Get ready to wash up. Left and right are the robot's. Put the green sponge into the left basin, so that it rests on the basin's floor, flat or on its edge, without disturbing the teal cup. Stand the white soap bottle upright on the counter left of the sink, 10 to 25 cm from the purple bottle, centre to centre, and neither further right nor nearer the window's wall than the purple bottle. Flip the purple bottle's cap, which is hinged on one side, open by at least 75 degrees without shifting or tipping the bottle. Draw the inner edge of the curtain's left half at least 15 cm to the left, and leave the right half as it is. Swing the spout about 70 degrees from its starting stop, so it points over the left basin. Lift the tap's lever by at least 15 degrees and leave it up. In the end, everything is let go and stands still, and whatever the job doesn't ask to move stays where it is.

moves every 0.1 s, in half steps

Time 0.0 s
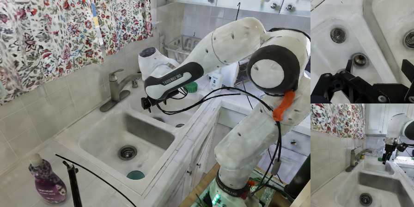C537 R501660451512597522413521455087e576550363

R485482482499486504500
R471462463499472509500
R452434438499454515500
R444412420499442522500
R446402413497434524500
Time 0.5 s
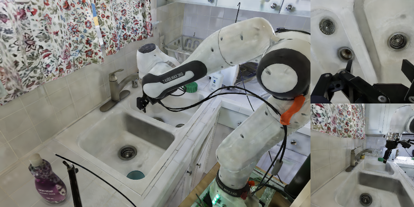C537 R492652443501598521424515437087e581551359

R451400409498430526500
R446396402498428526500
R440392396497428524500
R439392392497426524500
R439392392497426522500
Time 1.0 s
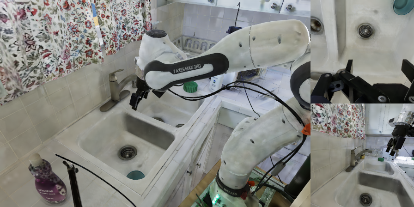C537 R479633425477596516458505409087e595554353

R440392396494426521500
R439392400494426521500
R436392403494426521500
R435392406494426521500
R435394406494428519500
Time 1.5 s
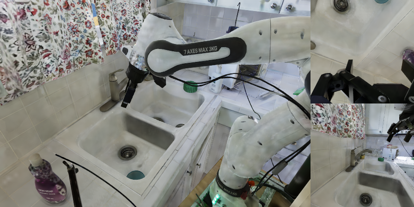C537 R466615406459591499503500400087e603555358

R436394408494428519500
R443410424494438515500
R448426439496448512500
R465454465497466505500
R478474484499480503500
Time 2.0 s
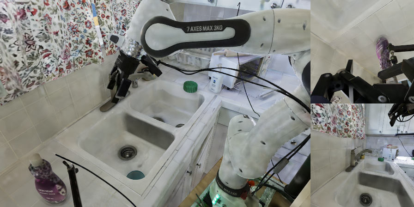C537 R457602393453587484533501406087e602554364

R488486496497488499500
R493490498497492499500
R495488497497494499500
R495488497496494499500
R495488497
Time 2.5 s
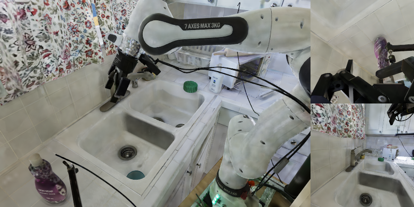C537 R457601393453587482536501407087e601554364

R497492499
R498498501
hold
hold
hold
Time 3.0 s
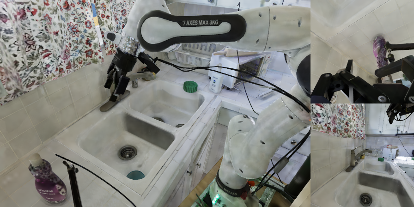C537 R456600393454587481538499407087e599553365

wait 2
R482500470504506499500
R463500441505512496500
R435502399511522494500
R411504378515530493500
R399510375518534492500
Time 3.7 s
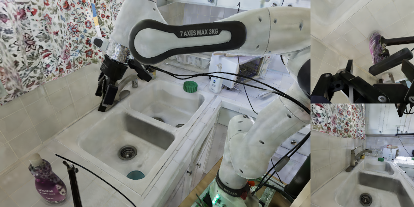C537 R449600376456589486531501405087e595553363

R398512382518536492500
R399514401516536492500
R402512415516538492500
R380528392517538494500
R358546364515538493500
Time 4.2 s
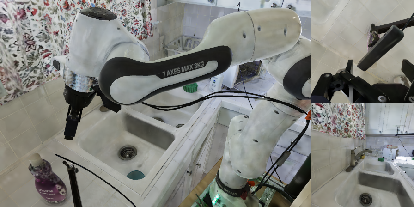C537 R433604352461592505512510401087e578551360

R358570364514536491500
R361588380510536492500
R363604406508536493500
R366614420508534493500
R385600433506528494500
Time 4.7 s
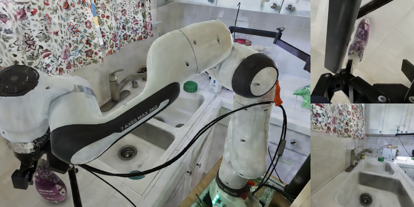C537 R413623332470593520493519402087e546557363

R402582440505524496500
R432542459502516499500
R458510476503512501500
R477486489501506504500
R487476492504504505500
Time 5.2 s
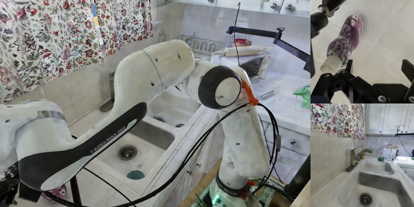C537 R403634327475594523486520403087e529566363

R493478492504504505500
R495484491504502505500
R497492491
R498498494
hold
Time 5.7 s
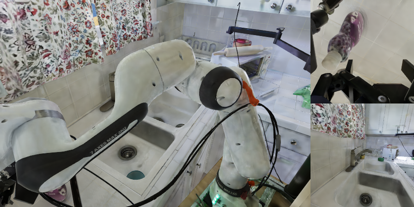C537 R402631326473593524485521403087e529566362

hold
hold
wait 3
R494512508508496499500
R488522515516492499500
R485534518524490496500
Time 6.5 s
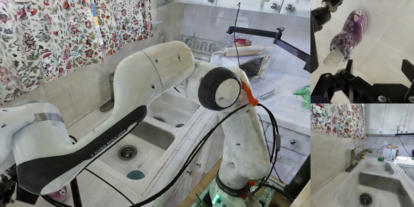C537 R401633328472592529486526404087e528567362

R482540516528488495500
R480538515526488496500
R480532517524488496500
R487518517516490497500
R493506517509492497500
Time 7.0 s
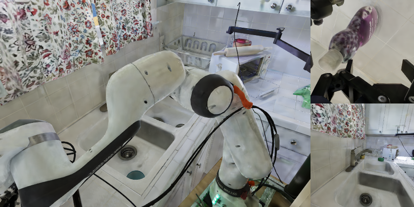C537 R399640331472587540490539409087e524570360

R497496518505494496500
R500492519503494497500
R502490518501494497500
R504488518501494497500
R505482515501494497500
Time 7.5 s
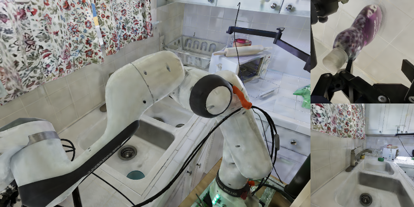C537 R398639334472587541491540409087e524571360

R507478515
R509474516
R512474517
R516472522
R516474524
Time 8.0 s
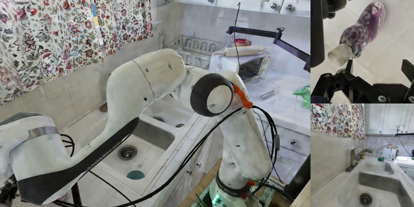C537 R397636336471586542491541409087e524570360

R518476528
R518480530499496496500
R521486531498496494500
R523490532498496494500
R525494532498496494500
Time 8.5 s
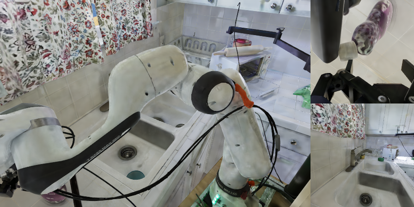C537 R397633341471586542490541409087e525569362

R527498531498496494500
R527502531499494496500
R527506531499494496500
R526506521497494497500
R523506513497494497500
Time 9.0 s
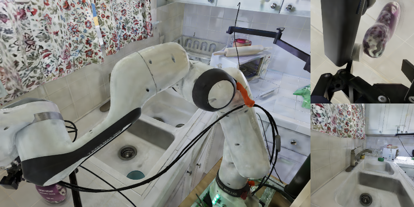C537 R398633346473586543490542410087e527568363

R521506506495492497500
R519504500496492499500
R519504500496492499500
R519504500496494499500
R518504503
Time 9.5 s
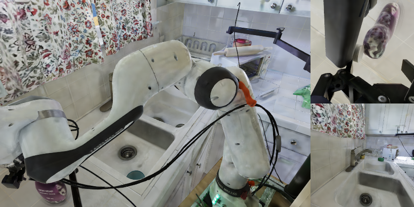C537 R398632346472587541492541409087e528567364

R516506503
R511508501
R504508501
R502508499
R501506502
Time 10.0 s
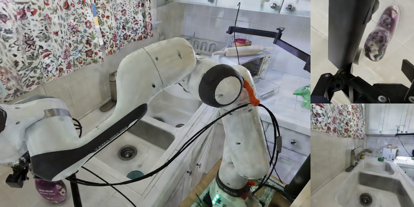C537 R400632346471587540493540409087e530565364

R501506502
R501506502
R501506502
R501506502
R501506502
R501506502
R501506502
R501506502
R501474489
R499444477
R499408466
R498376456
R521362474499502503500
R545362496497506505500
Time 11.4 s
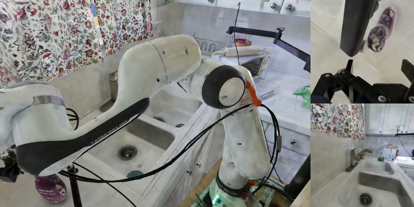C537 R403619343474587542491541409086e533564362

R578366531496510508500
R605366556496512508500
R633376591499514509500
R655390617501516510500
R671420652502516512500
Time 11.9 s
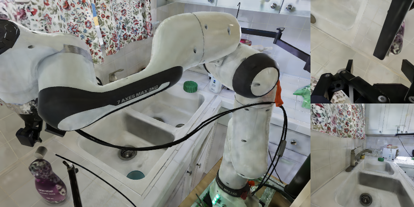C537 R419601354476588540481536409086e549555363

R678444675503516514500
R653468662503514514500
R628486637503514516500
R604496611501514516500
R588502599501512516500
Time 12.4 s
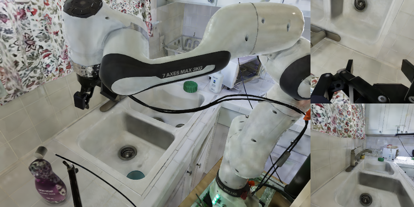C537 R448596386478588542466533412086e581551360

R583502603501512515500
R581500610501512515500
R582500618501512516500
R583500624501512516500
R587504629501512516500
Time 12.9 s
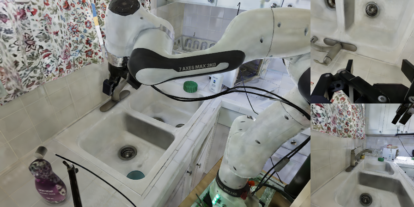C537 R463600407480588542455530416086e594553357

R588508633501512516500
R589510635503512516500
R590510637503512514500
R592510636504512513500
R590508637506512513500
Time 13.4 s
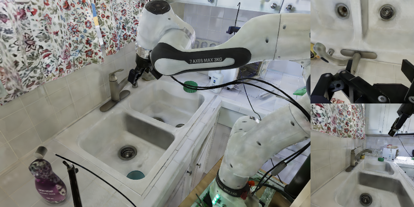C537 R484607436480589541442522422086e604556354

R591506634506512513500
R592506632508512512500
R593504627508514510500
R594504625509514509500
R593502621509514508500
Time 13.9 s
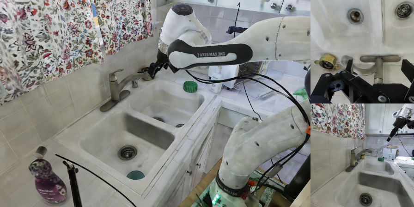C537 R503613460479589541431516430086e606557353

R594502618509514508500
R607506625509514508500
R621512635508514506500
R635516640508514506500
R642518640508514504500
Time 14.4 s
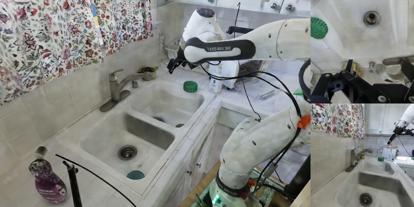C537 R525619479479589541423510438086e607557354

R645518633508514504500
R647516626507514502500
R649512617507514502500
R649508613507516502500
R652506609507516502500
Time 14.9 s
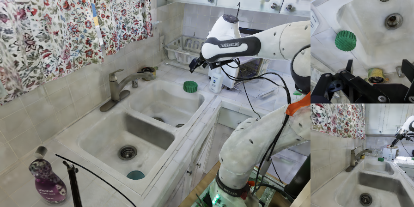C537 R558629498479588542415504448086e608557359

R656506606504516501500
R660508607504516501500
R658506608504516501500
R654506609506516498500
R652504609505514496500
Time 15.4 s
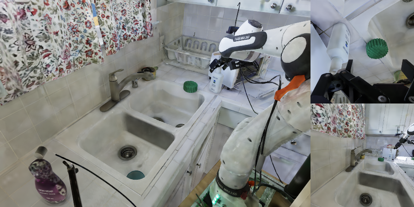C537 R590637511478588542409497460086e607556367

R628498601506512494500
R606488591506510492500
R562476572507504489500
R531466555506500487500
R510462543506498487500
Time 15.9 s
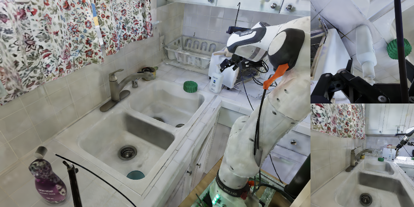C537 R606641520480588543406495466086e605556377

R503464535507498489500
R504466530508498491500
R505466528508498491500
R504470524506498494500
R503480516504498494500
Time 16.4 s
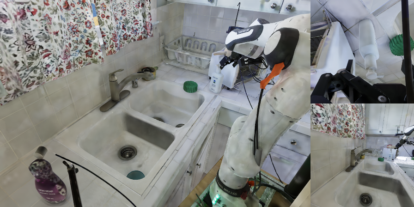C537 R606637523482588545406499465086e603555379

R503492508
hold
hold
hold
hold
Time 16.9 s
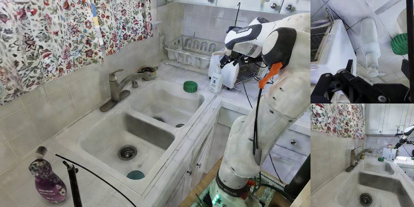C537 R606636524484588545406501465086e602555379

hold
hold
R497520516501484502488
R496538531501470502488
R489558544499472504490
R478568549499480504500
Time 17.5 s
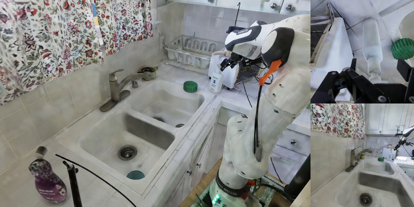C537 R607643527481588543411502455074e604557385

R470576550500488506500
R468582551502492506500
R470584550500496506500
R473582551500500506500
R477566546501502508500
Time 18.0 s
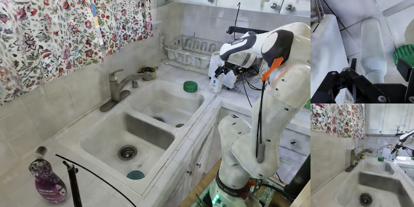C537 R602658534479588542413503451074e610563395

R482552540501502508500
R489530531500502506500
R496512525500502506500
R498502520501504504460
R499498515501504504460
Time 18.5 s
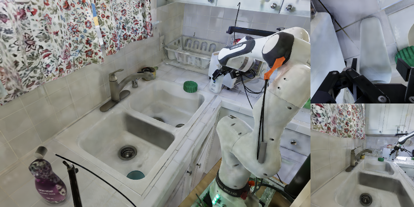C537 R600663537477588542413501450067e613567400

R500500513501504504460
R497500511499504504460
R497502509499502504460
R498502507499500503460
R499504503499500503460
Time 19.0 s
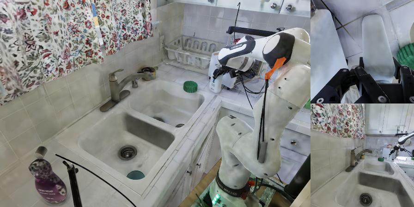C537 R600662539477587543412500452049e614568400

R499504498498500501460
R499504496498498501460
R498504494
R498504494
R498504494
R498504494
R495476491
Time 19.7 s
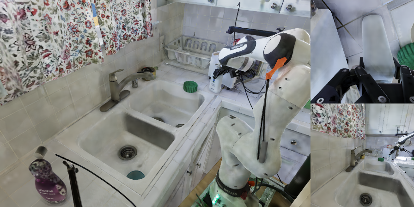C537 R601662539477587543412500452049e615568400

R491448491
R489416491
R492386494
R499400498
R503426497503506497490
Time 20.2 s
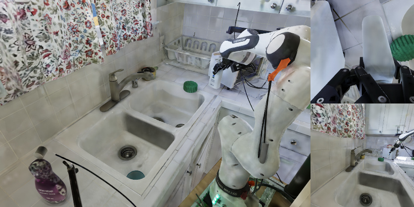C537 R598653538474587541413498450049e615566397

R503456495503506497490
R501470496
R499476496
R501476496
R501478496
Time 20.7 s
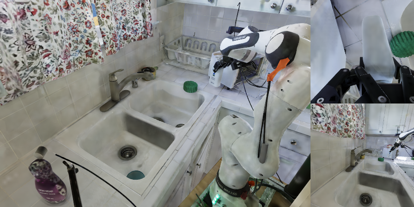C537 R598649539475587542413498451049e613565396

R501484496
R500494494
R501502496
R501504497
R503504501
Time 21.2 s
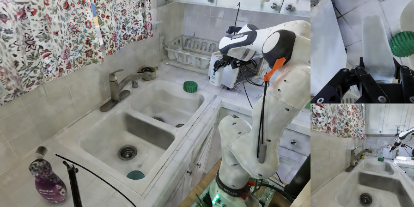C537 R598648537477588542412500452049e610563395

R501502504
R502500506
R500498506
R498498507
R498498507
R498498507
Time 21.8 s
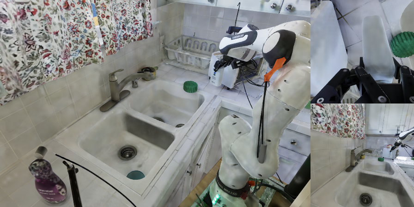C537 R599648537477588543412500453049e610563395

R497500505
R497500505
R497500503
R497500503
hold
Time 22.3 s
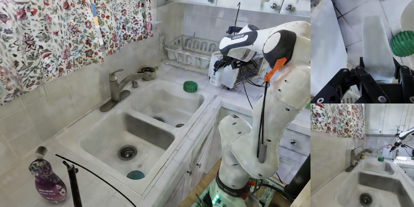C537 R599648538477587543412500453049e611563395

hold
hold
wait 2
R475488475499496498490
R449478449499492498490
R424468416497490499490
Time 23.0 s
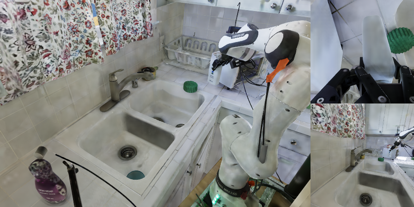C537 R593644536473586544414499449049e611562392

R435482412497492497490
R436492397493494492490
R453512408491496491490
R431508388491494492490
R408500370490492495490
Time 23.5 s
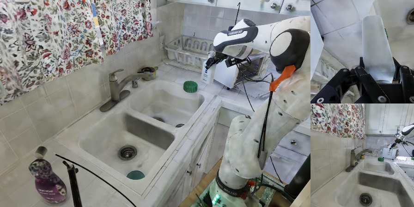C537 R579636522471585544418502443049e607557377

R387488350491490497490
R374480337491488499490
R374474329490486501490
R376474324490486501490
R380476323490486501490
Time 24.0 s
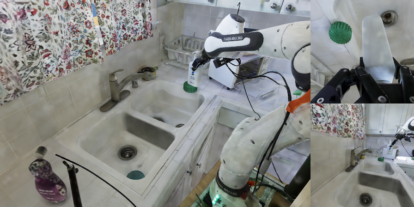C537 R552625497468586540425503434049e610558359

R382480324492486501490
R385484325491488499490
R389490330491488497490
R394494335491488497490
R398496340488488496490
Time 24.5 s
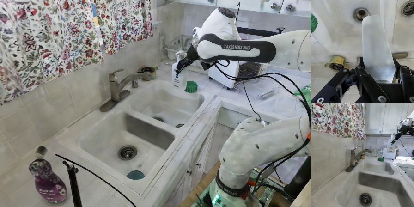C537 R527614468463585537433504425049e617564345

R398496344487488498490
R396496347487488498490
R400498350487488498490
R403502353486488496490
R403502349486488496490
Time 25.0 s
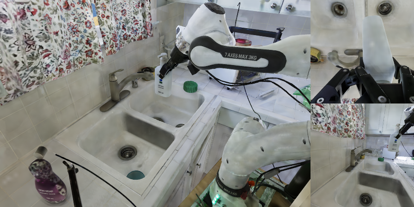C537 R505606441459585533443504418049e622569341

R401500348486488496490
R393496331485488494490
R387490318485490494490
R387488312487490492490
R389488313487490492490
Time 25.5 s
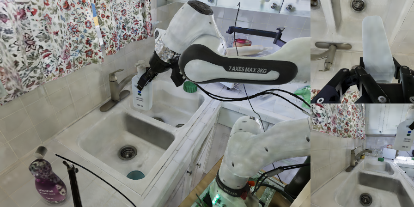C537 R484599407453584528453503412049e623569343

R396494322486490490490
R401500329485490488490
R406504337485490488490
R408508343487490485490
R409512353487490485490
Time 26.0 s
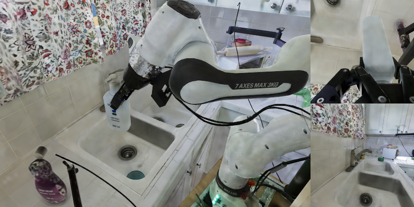C537 R467593371450583522464503407049e617564345

R408514362487492485490
R401516367487492485490
R395518368487492485490
R370526356487490487490
R346532347489490487490
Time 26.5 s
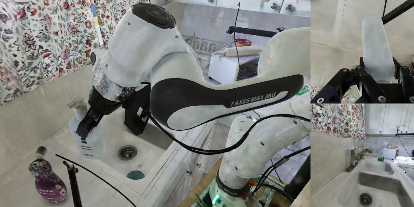C537 R451592340449585516476503403049e601557348

R324542363490492489490
R309550382490492489490
R306564411488492489490
R307572427486492490490
R305598440486492490490
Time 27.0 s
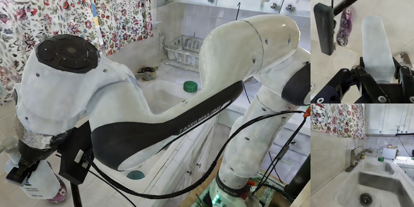C537 R423599316448585512487506401049e568553356

R305620445484492491490
R313648457484490489490
R325670461485490488490
R356660472489492487490
R383640478492496488490
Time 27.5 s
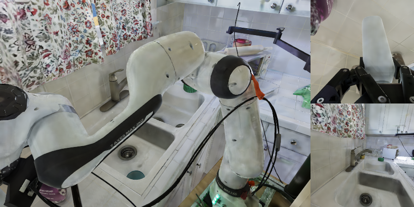C537 R397616309448586504496502400049e534562366

R423598485495500491490
R455564492496502493490
R476542497
R489534504
R492536507503502495490
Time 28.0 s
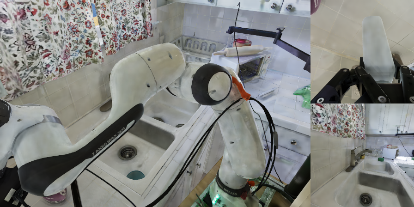C537 R388623306449586500497499400049e524570367

R494544508504502492490
R496544508504502492490
R496534506503502495490
R497518505
hold
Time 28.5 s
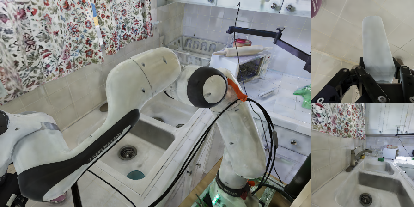C537 R387630307452588501497500400049e522571366

R503492501
R504490501
R504494501
R504498501
R505500503
R505500503
R505500503
R505500503
R505500503
R505530503
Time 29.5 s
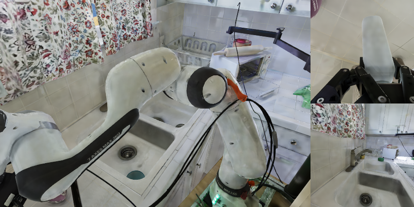C537 R387629307452588502496500400049e522572366

R505562503
R503592503
R500610500
R496616495
R495618491
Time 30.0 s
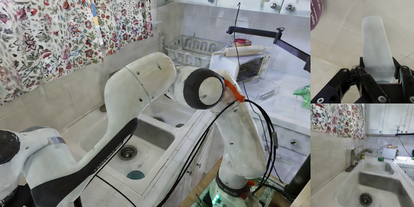C537 R388644308453588505495502400049e521573367

R494612489494498502490
R494604487494498502490
R493580485495496504490
R493560485495496504490
R495542485495496504490
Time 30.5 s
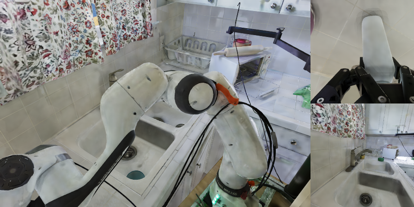C537 R388660309453588505495502400049e517577367

R495532485495496504490
R495522485495498504490
R496516487494498502490
R496514487494496502490
R496514487494496502490
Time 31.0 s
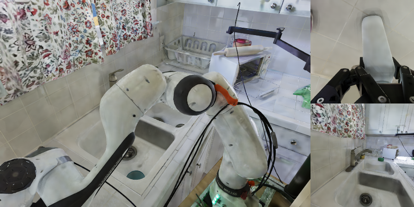C537 R388662309453588505494502400049e516577367

R496514487494496502530
R496514487494496502530
R496514489496498501530
R499514492498498501523
R503514495499498498513
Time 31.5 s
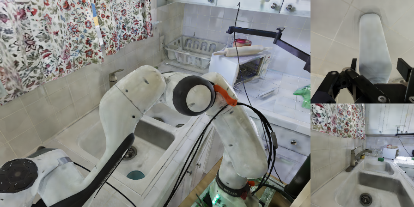C537 R387663307451587502496500400076e516578367

R504510499
R503506501
hold
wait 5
R511478503
R523458501
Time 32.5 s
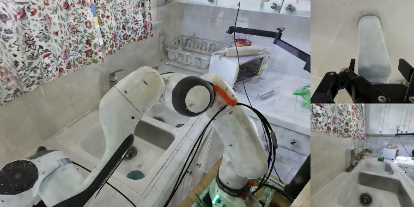C537 R388664307452588502496500400078e516577367

R534438501500500500509
R547424501500500500509
R567400505501500497507
R583384508
R587388513504502494500
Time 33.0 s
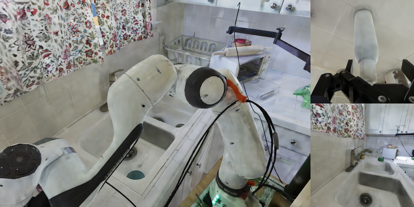C537 R393648304450586499497497400087e523571367

R585398516506502494500
R567438518506502494500
R550472517504502494500
R535498516504500494500
R523508513502500493500
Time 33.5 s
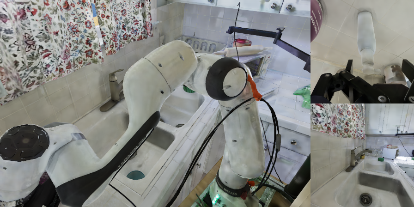C537 R400637305450586502496499400087e533563366

R518506511502500493500
R517500507
R514496504
R511496503
R509496501
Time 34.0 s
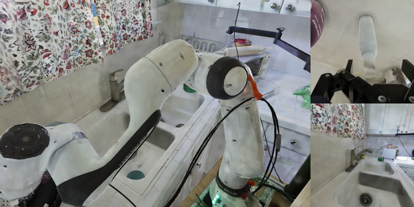C537 R402638306452588502496500400087e533563367

R505498503
hold
hold
hold
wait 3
R508472506
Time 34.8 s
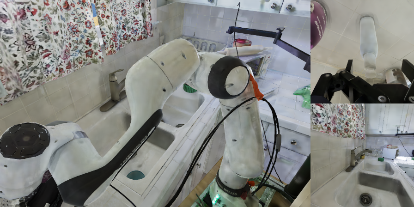C537 R402637306452588502496500400087e535562367

R517444513498502501500
R558438546497512499500
R598442579497520497500
R633458608498528494500
R654470626501530496500
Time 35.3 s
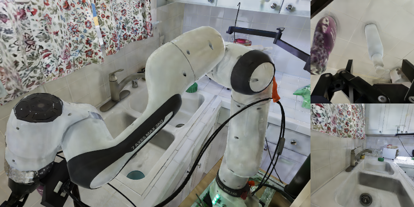C537 R412629313456590500489495401087e547556366

R658480639502532499500
R656482646501534504500
R647486656502536506500
R637488659500536506500
R628496658497534505500
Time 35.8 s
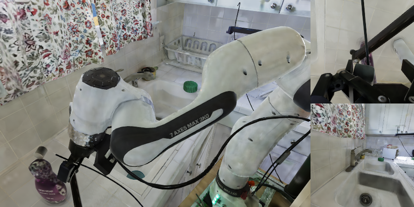C537 R441628341463593507467494406087e583552350

R623504653496532501500
R620514658496530499500
R618522663493528498500
R631532690492528496500
R643540716491528497500
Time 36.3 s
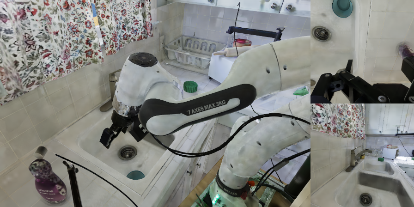C537 R464634375468594511448492415087e601557346

R629534697491528497500
R609528670492530496500
R588520639494528496500
R575516625496528495500
R572516628497528492500
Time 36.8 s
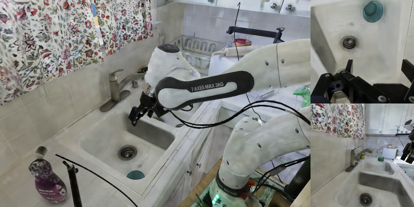C537 R484641406472595510432487427087e607560343

R575518635497530491500
R577520643497530491500
R578524651494530489500
R580528657494528489500
R580528665494528487500
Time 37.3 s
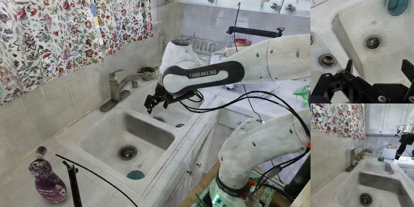C537 R501646430478597510419487443087e602558344

R577526675494528487500
R576526683494528489500
R576528692494530487500
R578532697494530487500
R580534701496530487500
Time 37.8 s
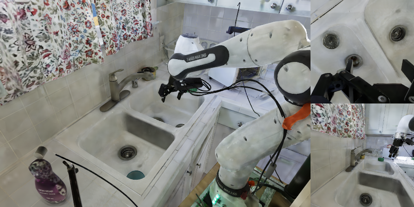C537 R517650454483598508410488459087e592553353

R580536703496528487500
R581540705495528485500
R583540706495528485500
R586542707495528485500
R585544706492528484500
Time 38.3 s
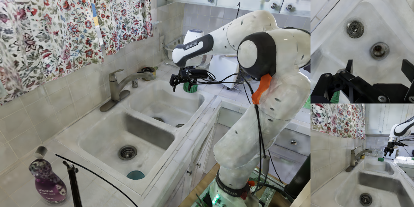C537 R536657488489599506403491479087e579551377

R587544703491528486500
R584544702489530487500
R583544700489528487500
R585544697489528487500
R570540673491524486500
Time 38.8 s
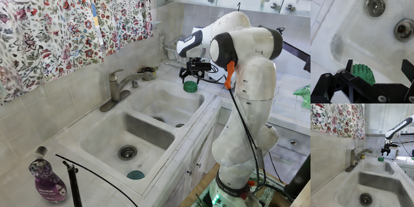C537 R554663518495600502400495499087e569559402

R556536650492518488500
R529526606494512489500
R511516572497506492500
R501508546499504492500
R498504532500502494500
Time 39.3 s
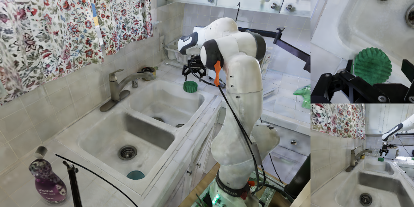C537 R559666531498600500400498504087e566567415

R500502525500502494500
R501502523500502494500
R501504523
R502504518
R504504511
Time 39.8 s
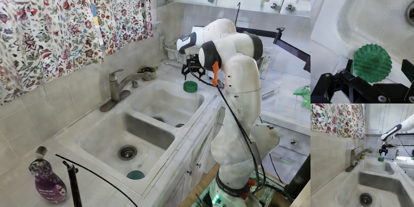C537 R559667534499600500400499505087e565569417

R504500505
R504498499
R501496497
R501496496
R501496496
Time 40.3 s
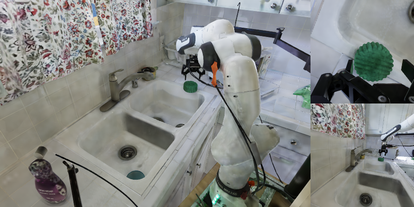C537 R559667535501600500400501505087e564570418

R501498496
R501498496
R500498494
R500498494
R500498494
R497524484
R495552472
R492574465
R491586467
R491580478
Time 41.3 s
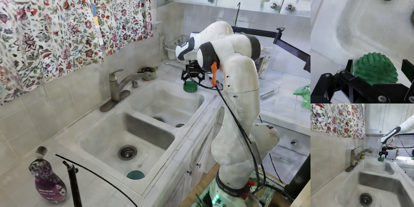C537 R559676530501600498400501505087e563570418

R492572490
R494568500505502503500
R494566508506502504500
R493554517506502504500
R494542525506502504500
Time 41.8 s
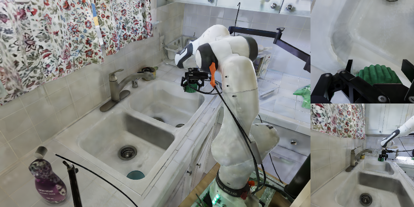C537 R559686528503600498400503505087e562572420

R492528532504502507500
R492518539504502507500
R492512547504502507500
R493512549504502507500
R493514549503500508500
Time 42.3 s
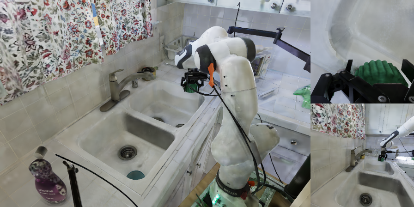C537 R559687532503600499400503505087e562574422

R494516546502500506500
R494514544500500506500
R493514542500500506500
R492514539500500506494
R492514534500500506494
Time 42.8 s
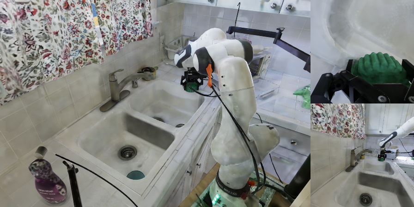C537 R560687537503600500400503505083e562577425

R492514528500500506491
R492514526499500509500
R492514522499500509476
R492514522499500509477
R492512520500500506477
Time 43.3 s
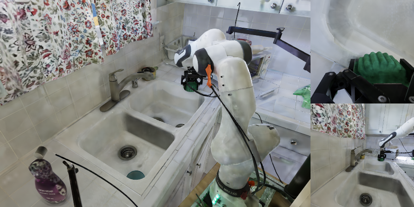C537 R560687538503600500400503506080e562578426

R491512518500500506477
R492498515500500506490
R492484513500500506490
R492464513500500506490
R493446511500500506490
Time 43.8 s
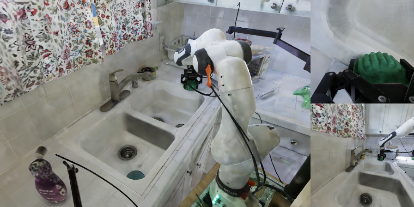C537 R559685540503600500400503506080e562578426

R496422508500500506490
R497402505500500506490
R501424504
R503452503
R505484503
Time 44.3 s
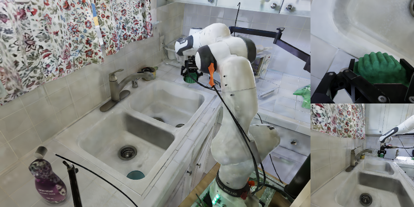C537 R558671540500600500400500506079e563575423

R505502503
R504508505
R504508505
R502508506
R500508506
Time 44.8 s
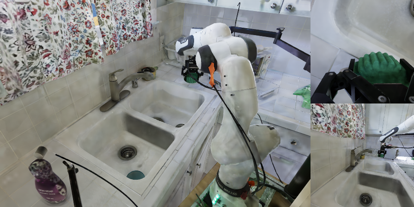C537 R559671540500600500400500506079e564575423

R497504505
R498502507
R498498507
R498498507
R499498504
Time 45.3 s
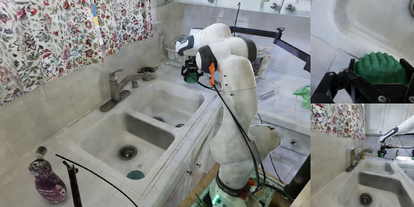C537 R559671540500600500400500506079e564575423

hold
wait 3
R488496464500502500490
R476492428500504500490
R460486374500510500490
R445478329502514499490
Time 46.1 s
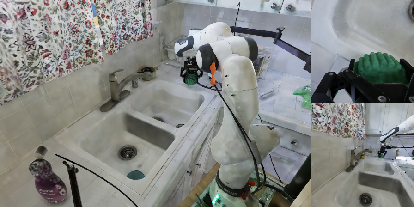C537 R557672537501600499400501506079e564573422

R436470296503516501490
R434466275503516503490
R437468266504518505490
R443474264504518505490
R445478265504518507490
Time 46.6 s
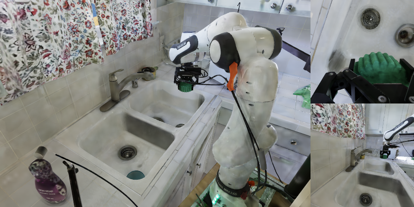C537 R543666502503600498401503515079e569556395

R446482269504518507490
R447484277506518506490
R447486284506518506490
R449490296506518504490
R451494303506518504490
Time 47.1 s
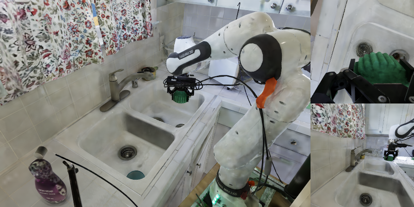C537 R531661468502600499403502523079e580551369

R457498314504518505490
R460500322504518505490
R463502331501518504490
R463504337497518505490
R456508336498518507490
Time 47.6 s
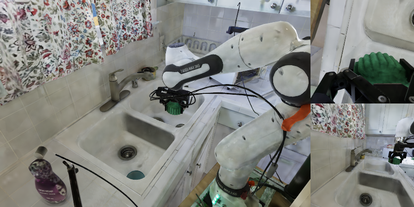C537 R521660441502600501405502531079e589553352

R451512335498520507490
R417532308497520505490
R386550285497520505490
R373580327497520503490
R374604388497520503490
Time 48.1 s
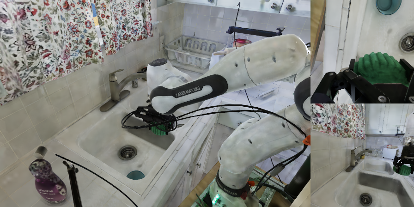C537 R500664410501600503407500538079e591555346

R396624467495522504490
R408640516491522503490
R428644562490522501490
R443644595491522499490
R459646617491522499490
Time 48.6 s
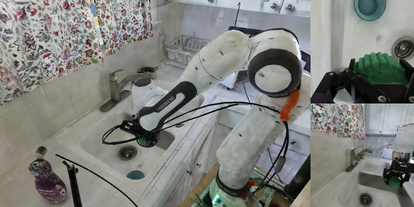C537 R485685416500600503411498546079e570551366

R468646626492522501490
R477646607494520500490
R482646586494516500490
R487646549496512499490
R491644524496510501490
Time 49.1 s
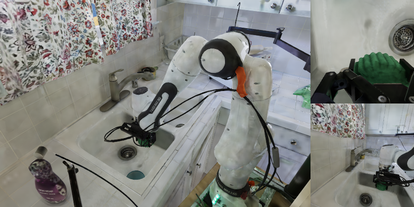C537 R482710434500600501415500552079e551560394

R495642504498508501490
R496642495
R497620491
R499600490
R500574494
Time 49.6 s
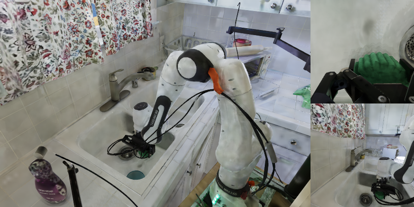C537 R481731435500600499415501553079e539572407

R501556497
R503532497
R505516496
R505508496
R507508496
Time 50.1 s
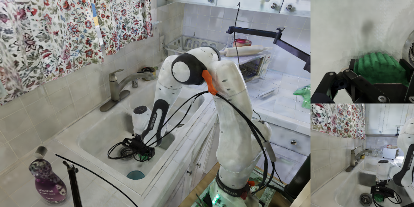C537 R481737435500600499416501554079e535576410

R509508495
R508508493
R510506492
R510506492
R510506492
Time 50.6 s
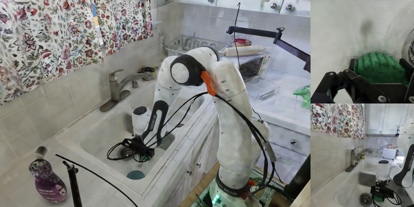C537 R480737435500600500416500554079e534577409

R509506491
R509506491
R509506491
R509506491
R509506491498500501514
R509506491498500501508
R509506491498500501508
R510504492
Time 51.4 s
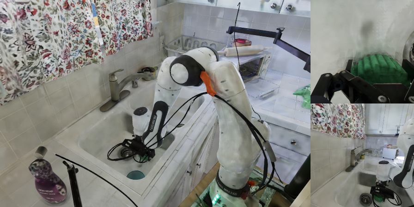C537 R481738435500600500416500555087e534577409

R509498495
R506492498
R504490499
R503490501
R503490501
R503490501
R503490501
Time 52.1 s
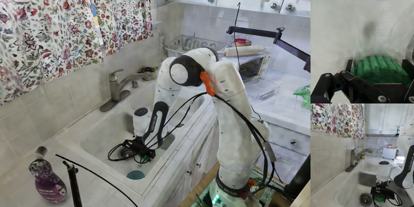C537 R481739435500600500416500555087e534577409

R496486489
R489482478
R488450477
R489418478
R497378484
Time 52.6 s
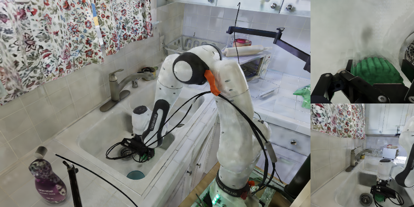C537 R479732432498600500416498554087e538572405

R505346490
R526328502501490497500
R545320508506476498500
R570322519508460499500
R586324524509450501500
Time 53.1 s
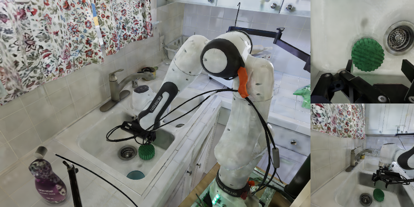C537 R482702436497600503410496543087e555557389

R594324528511444503500
R595324527512440504500
R593322526512440504500
R589322525511438507500
R584324525511438507500
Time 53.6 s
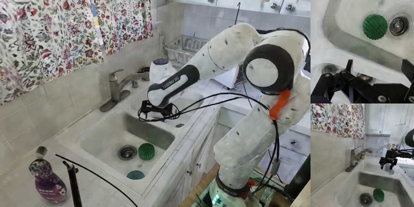C537 R499670446492599511401491507087e576551362

R577326523509438509500
R568336520508436510500
R557342519508436510500
R546350523506434511500
R539356529505434509500
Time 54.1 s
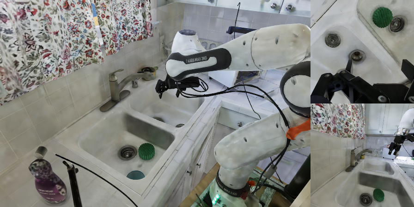C537 R514643452484598515405489472087e592555346

R533366535507434508500
R530374540506434506500
R537352568506434506500
R547326596508434506500
R527344637508434506500
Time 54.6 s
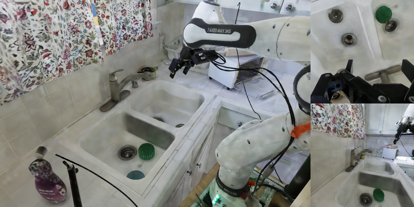C537 R526615463471595515427488433087e600556347

R499378669508434504500
R450450673507434502500
R411506671506434498500
R382554653506434498500
R370576640508434497500
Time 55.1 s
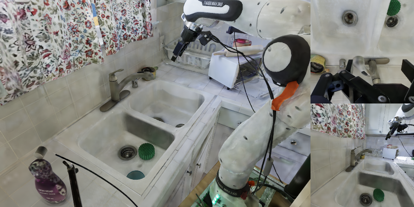C537 R521608487462592507460491409087e590552369

R361590633513436500500
R357600628516436503500
R361600616516440503500
R371600606516444503500
R391588585513462500500
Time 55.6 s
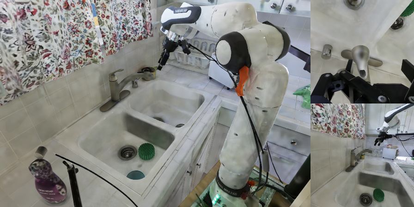C537 R501628502458591498496496400087e568554389

R410578566508476499500
R425570546506488500500
R431566533505492503500
R435564526505496503500
R437564521505496503500
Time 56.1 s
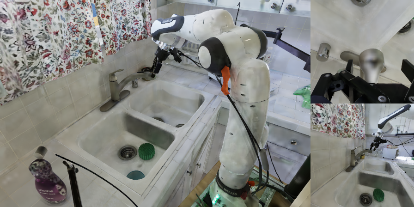C537 R492642507459591498502498400087e558559397

R449548517
R460530513
R468514513
R472506511
R472502511
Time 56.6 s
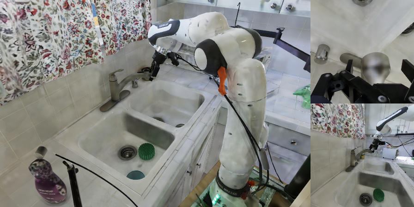C537 R489646508459591498502499400087e555560399

R474504511
R476504510
R482506510
R488504508
R492500509
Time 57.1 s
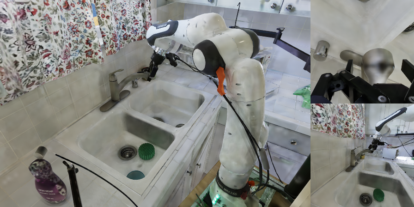C537 R486647509458591498503500400087e554561400

R497498505
R499496503
hold
hold
R503500497
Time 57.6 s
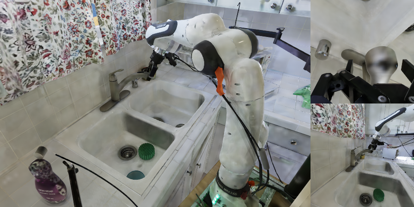C537 R486647510458591499504501400087e554561400

R503500497
R503500497
R503500497
R503500497
R503500497
R503500497
R502500468497516499500
R499500441498532501500
R494500411500546500500
R492496389502554499500
R487492374502556499500
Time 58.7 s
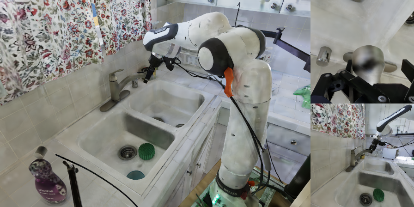C537 R484648503460591508480500402087e558557393

R486492368501556502500
R477492367501556504500
R469492369501556504500
R459492377504554505500
R451492384504554505500
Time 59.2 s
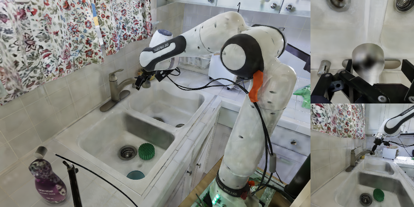C537 R479648486466592520449500414087e568552383

R443492392504554505500
R437494401504556505500
R433494413504556505500
R430494422506556504500
R425494434505556503500
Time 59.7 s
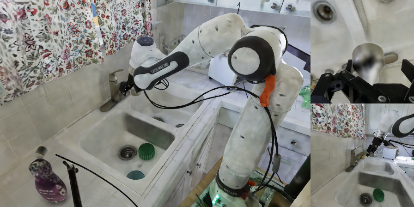C537 R465647468476591533419500441087e568552378

R423496441503556501500
R420498457502554499500
R418498468504550499500
R438500485504534499500
R458502493504518499500
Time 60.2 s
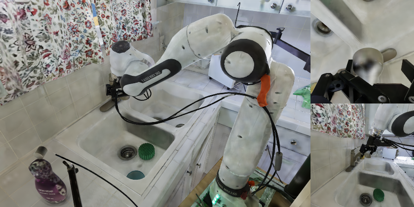C537 R453647460486591538405499468087e562553378

R475500500504508499500
R485498501
R489496497
R491496497
R490498495
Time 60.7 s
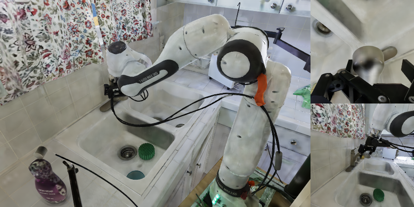C537 R452647460488591540404500471087e560553379

R492498494
R492498494
R497498497
hold
hold
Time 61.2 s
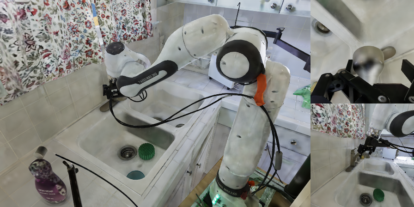C537 R451647460488591540404500470087e559553379

hold
R506470485
R510440473
R516412467500498500460
R524394465499498503460
R539398502502478506460
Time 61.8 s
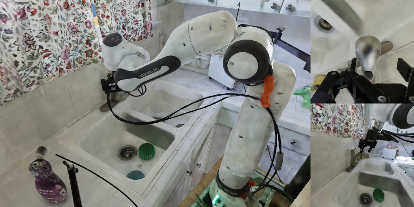C537 R451637457488590542404501471074e562552377

R550410542507456508460
R562434585510440511460
R567454613514432516460
R562496623516432518460
R548514587513450515465
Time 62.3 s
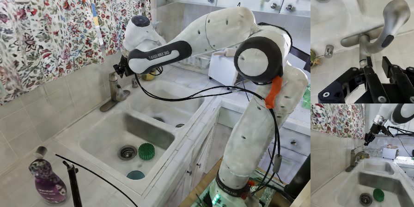C537 R459623475467585540421498439020e571551376

R535534575513454513475
R520534553510462511485
R510546556512460511495
R508544550512468511500
R508552556514466510500
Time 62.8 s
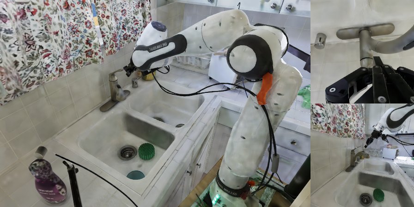C537 R461629485453582534438497421000e569552380

R509548554514470510500
R506540555513474508500
R499530559513480506500
R485514558512488504500
R474504555509496503500
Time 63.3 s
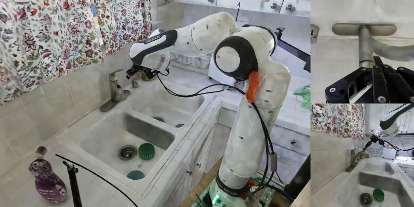C537 R460635491445578529451498413000e563553384

R473496547507500502500
R476490542
R481486538
R487482536
R490478535
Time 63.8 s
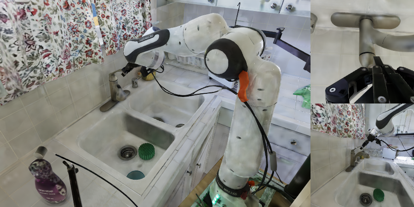C537 R452633495444577530453500412000e557555386

R492476534
R492476534
R491478537
R486474540
R482472542
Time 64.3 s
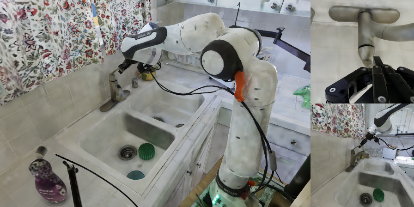C537 R448630497444578529453499412000e554556388

R481472544
R481474544
R489480542
R497484537
R506490532
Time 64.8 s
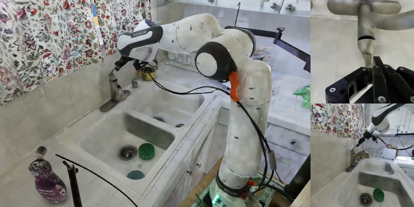C537 R444627499444578529453499412000e551558389

R510490530
R514490529
R514490529
R513492525
R510494518
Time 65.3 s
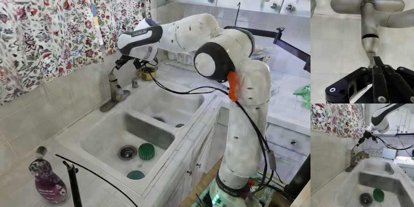C537 R445626502444577530452500412000e551558390

R506498511
R503500503
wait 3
R525502485
R549502471
R561486454501500502540
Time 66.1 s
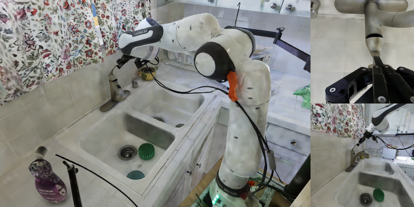C537 R447626503445577532451501413001e552558389

R566470438502498506540
R540418417504496513540
R514378403506494519540
R491348389508494523540
R479336385510494524540
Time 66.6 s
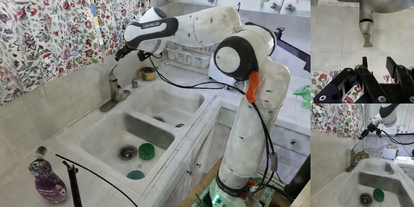C537 R449605494438570535452501412044e564553383

R478340389510494524534
R478346396510494524525
R484378413507496521516
R487404429505496515506
R495450453503498509500
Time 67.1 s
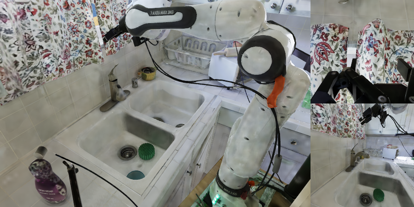C537 R443577479428559537454500411074e574551376

R499482473
R501502485
R503510489
R503510489
R503510489
R503510489
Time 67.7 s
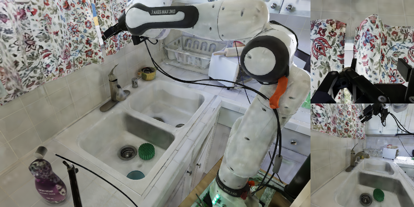C537 R443575478427558538454500411074e575551375

R503506489
R506502492
R506498494
R505498496
R504498499
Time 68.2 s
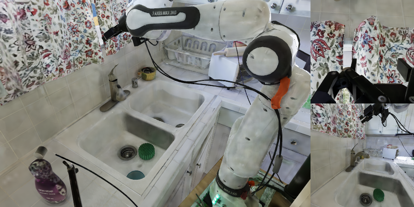C537 R443576477427557537454500411074e576551374

hold
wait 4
R471498514
R445494525
R418492538
R397492551
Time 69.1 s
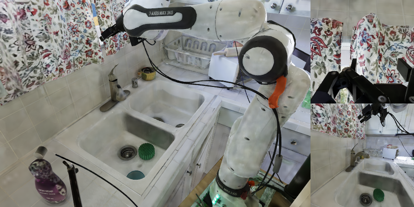C537 R439575477427557538454500411074e572551376

R396498554
R403504551
R416512545
R427516539
R434518537
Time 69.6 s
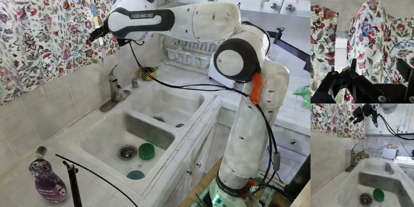C537 R427578483428558539454501411074e560553381

R439518533
R453510528498498501460
R465502522498496501460
R476494516499496503460
R484492514499496503460
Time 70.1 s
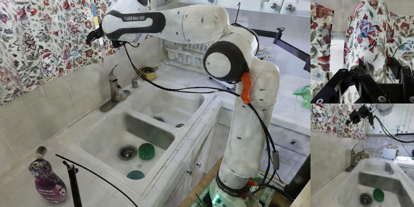C537 R421581486428558538453500412052e554556384

R487492513500496500460
R487494513500496500460
R489498510500498500468
R490500508500498500478
R493502504500498500488
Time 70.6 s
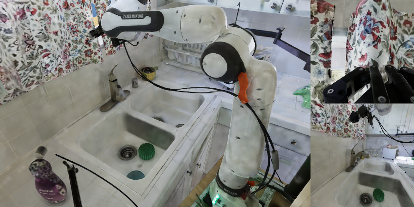C537 R420580488427557538454500411008e552556385

R495502497498498501492
R496504493497498499492
R497504492497498499492
R499504490
R499504492
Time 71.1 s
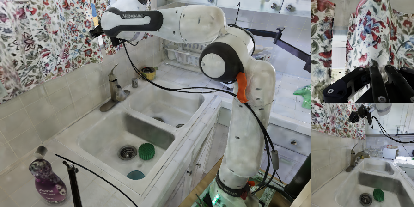C537 R419580489427557538454500411008e552557386

R499504492
R500502494
R480502465
R462500437
R441500404
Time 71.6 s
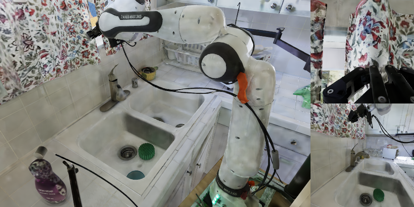C537 R416581484427558536456500410009e551557385

R430500384
R427498377
R428498379501504504491
R431498382504506505491
R430500386504506505491
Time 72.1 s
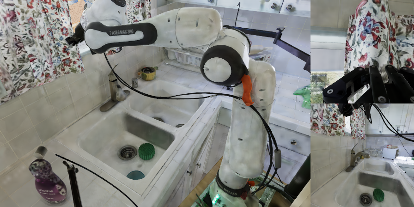C537 R402581460428561535456500410009e549557381

R436500397504506507491
R441496410504504507491
R458492444505504509491
R474486473505502509492
R487482492505502509540
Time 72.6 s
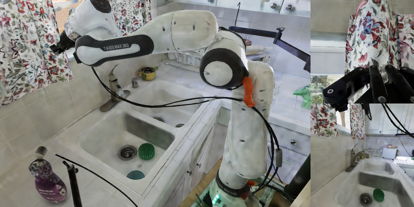C537 R394583447429561535455500410009e547557379

R491482499505502509540
R491482499505502509540
R492484501505502509533
R494486502504502507524
R497492503504502505515
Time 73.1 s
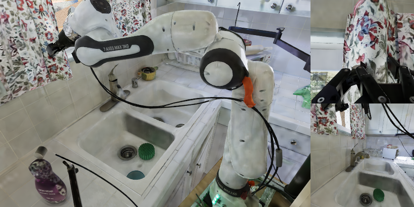C537 R393581446428559536455500411049e546557379

R499496504501502504505
R501500504
R503502503
R503504501
R504504499
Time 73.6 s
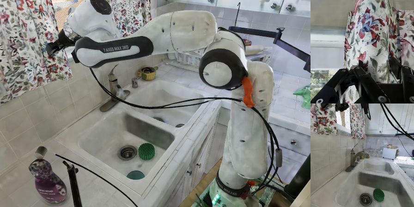C537 R392580447427558537454500411052e547557379

R503502497
R503502497
hold
R525484487
R547466476
R573450465
R594440458
R618444463499500496535
R640454470498500494535
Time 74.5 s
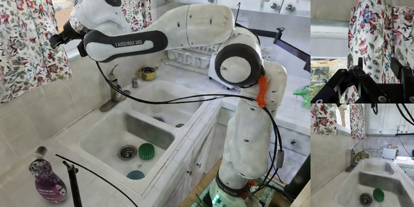C537 R402570443426555538454500411059e557554376

R638470477496500493533
R630484484496500493523
R593498488497498492514
R559508489499498492500
R533514491501496491500
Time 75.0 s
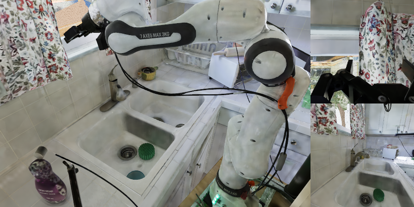C537 R419565442426555538453498412087e572551374

R519514494501498491500
R513510496502498493500
R511506496502498493500
R511502496503498495500
R509498497
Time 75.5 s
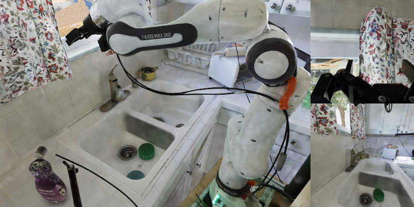C537 R420567441427557537454500411087e573551373

R508498497
R506498500
hold
hold
hold
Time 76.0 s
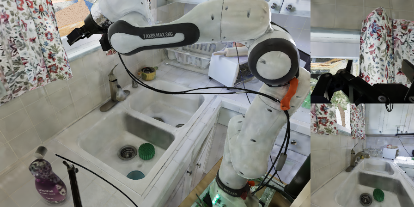C537 R421566441427558538454500411087e574551373

hold
hold
hold
hold
hold
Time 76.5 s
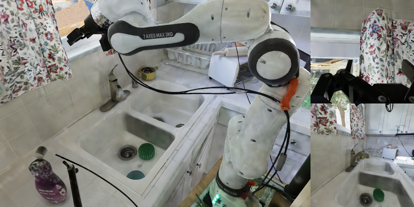C537 R421567441427558537454500411087e574551373

hold
hold
hold
hold
hold
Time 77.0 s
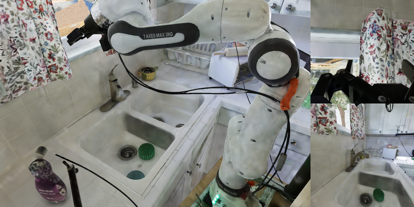C537 R421567441427558537454500411087e574551373

done
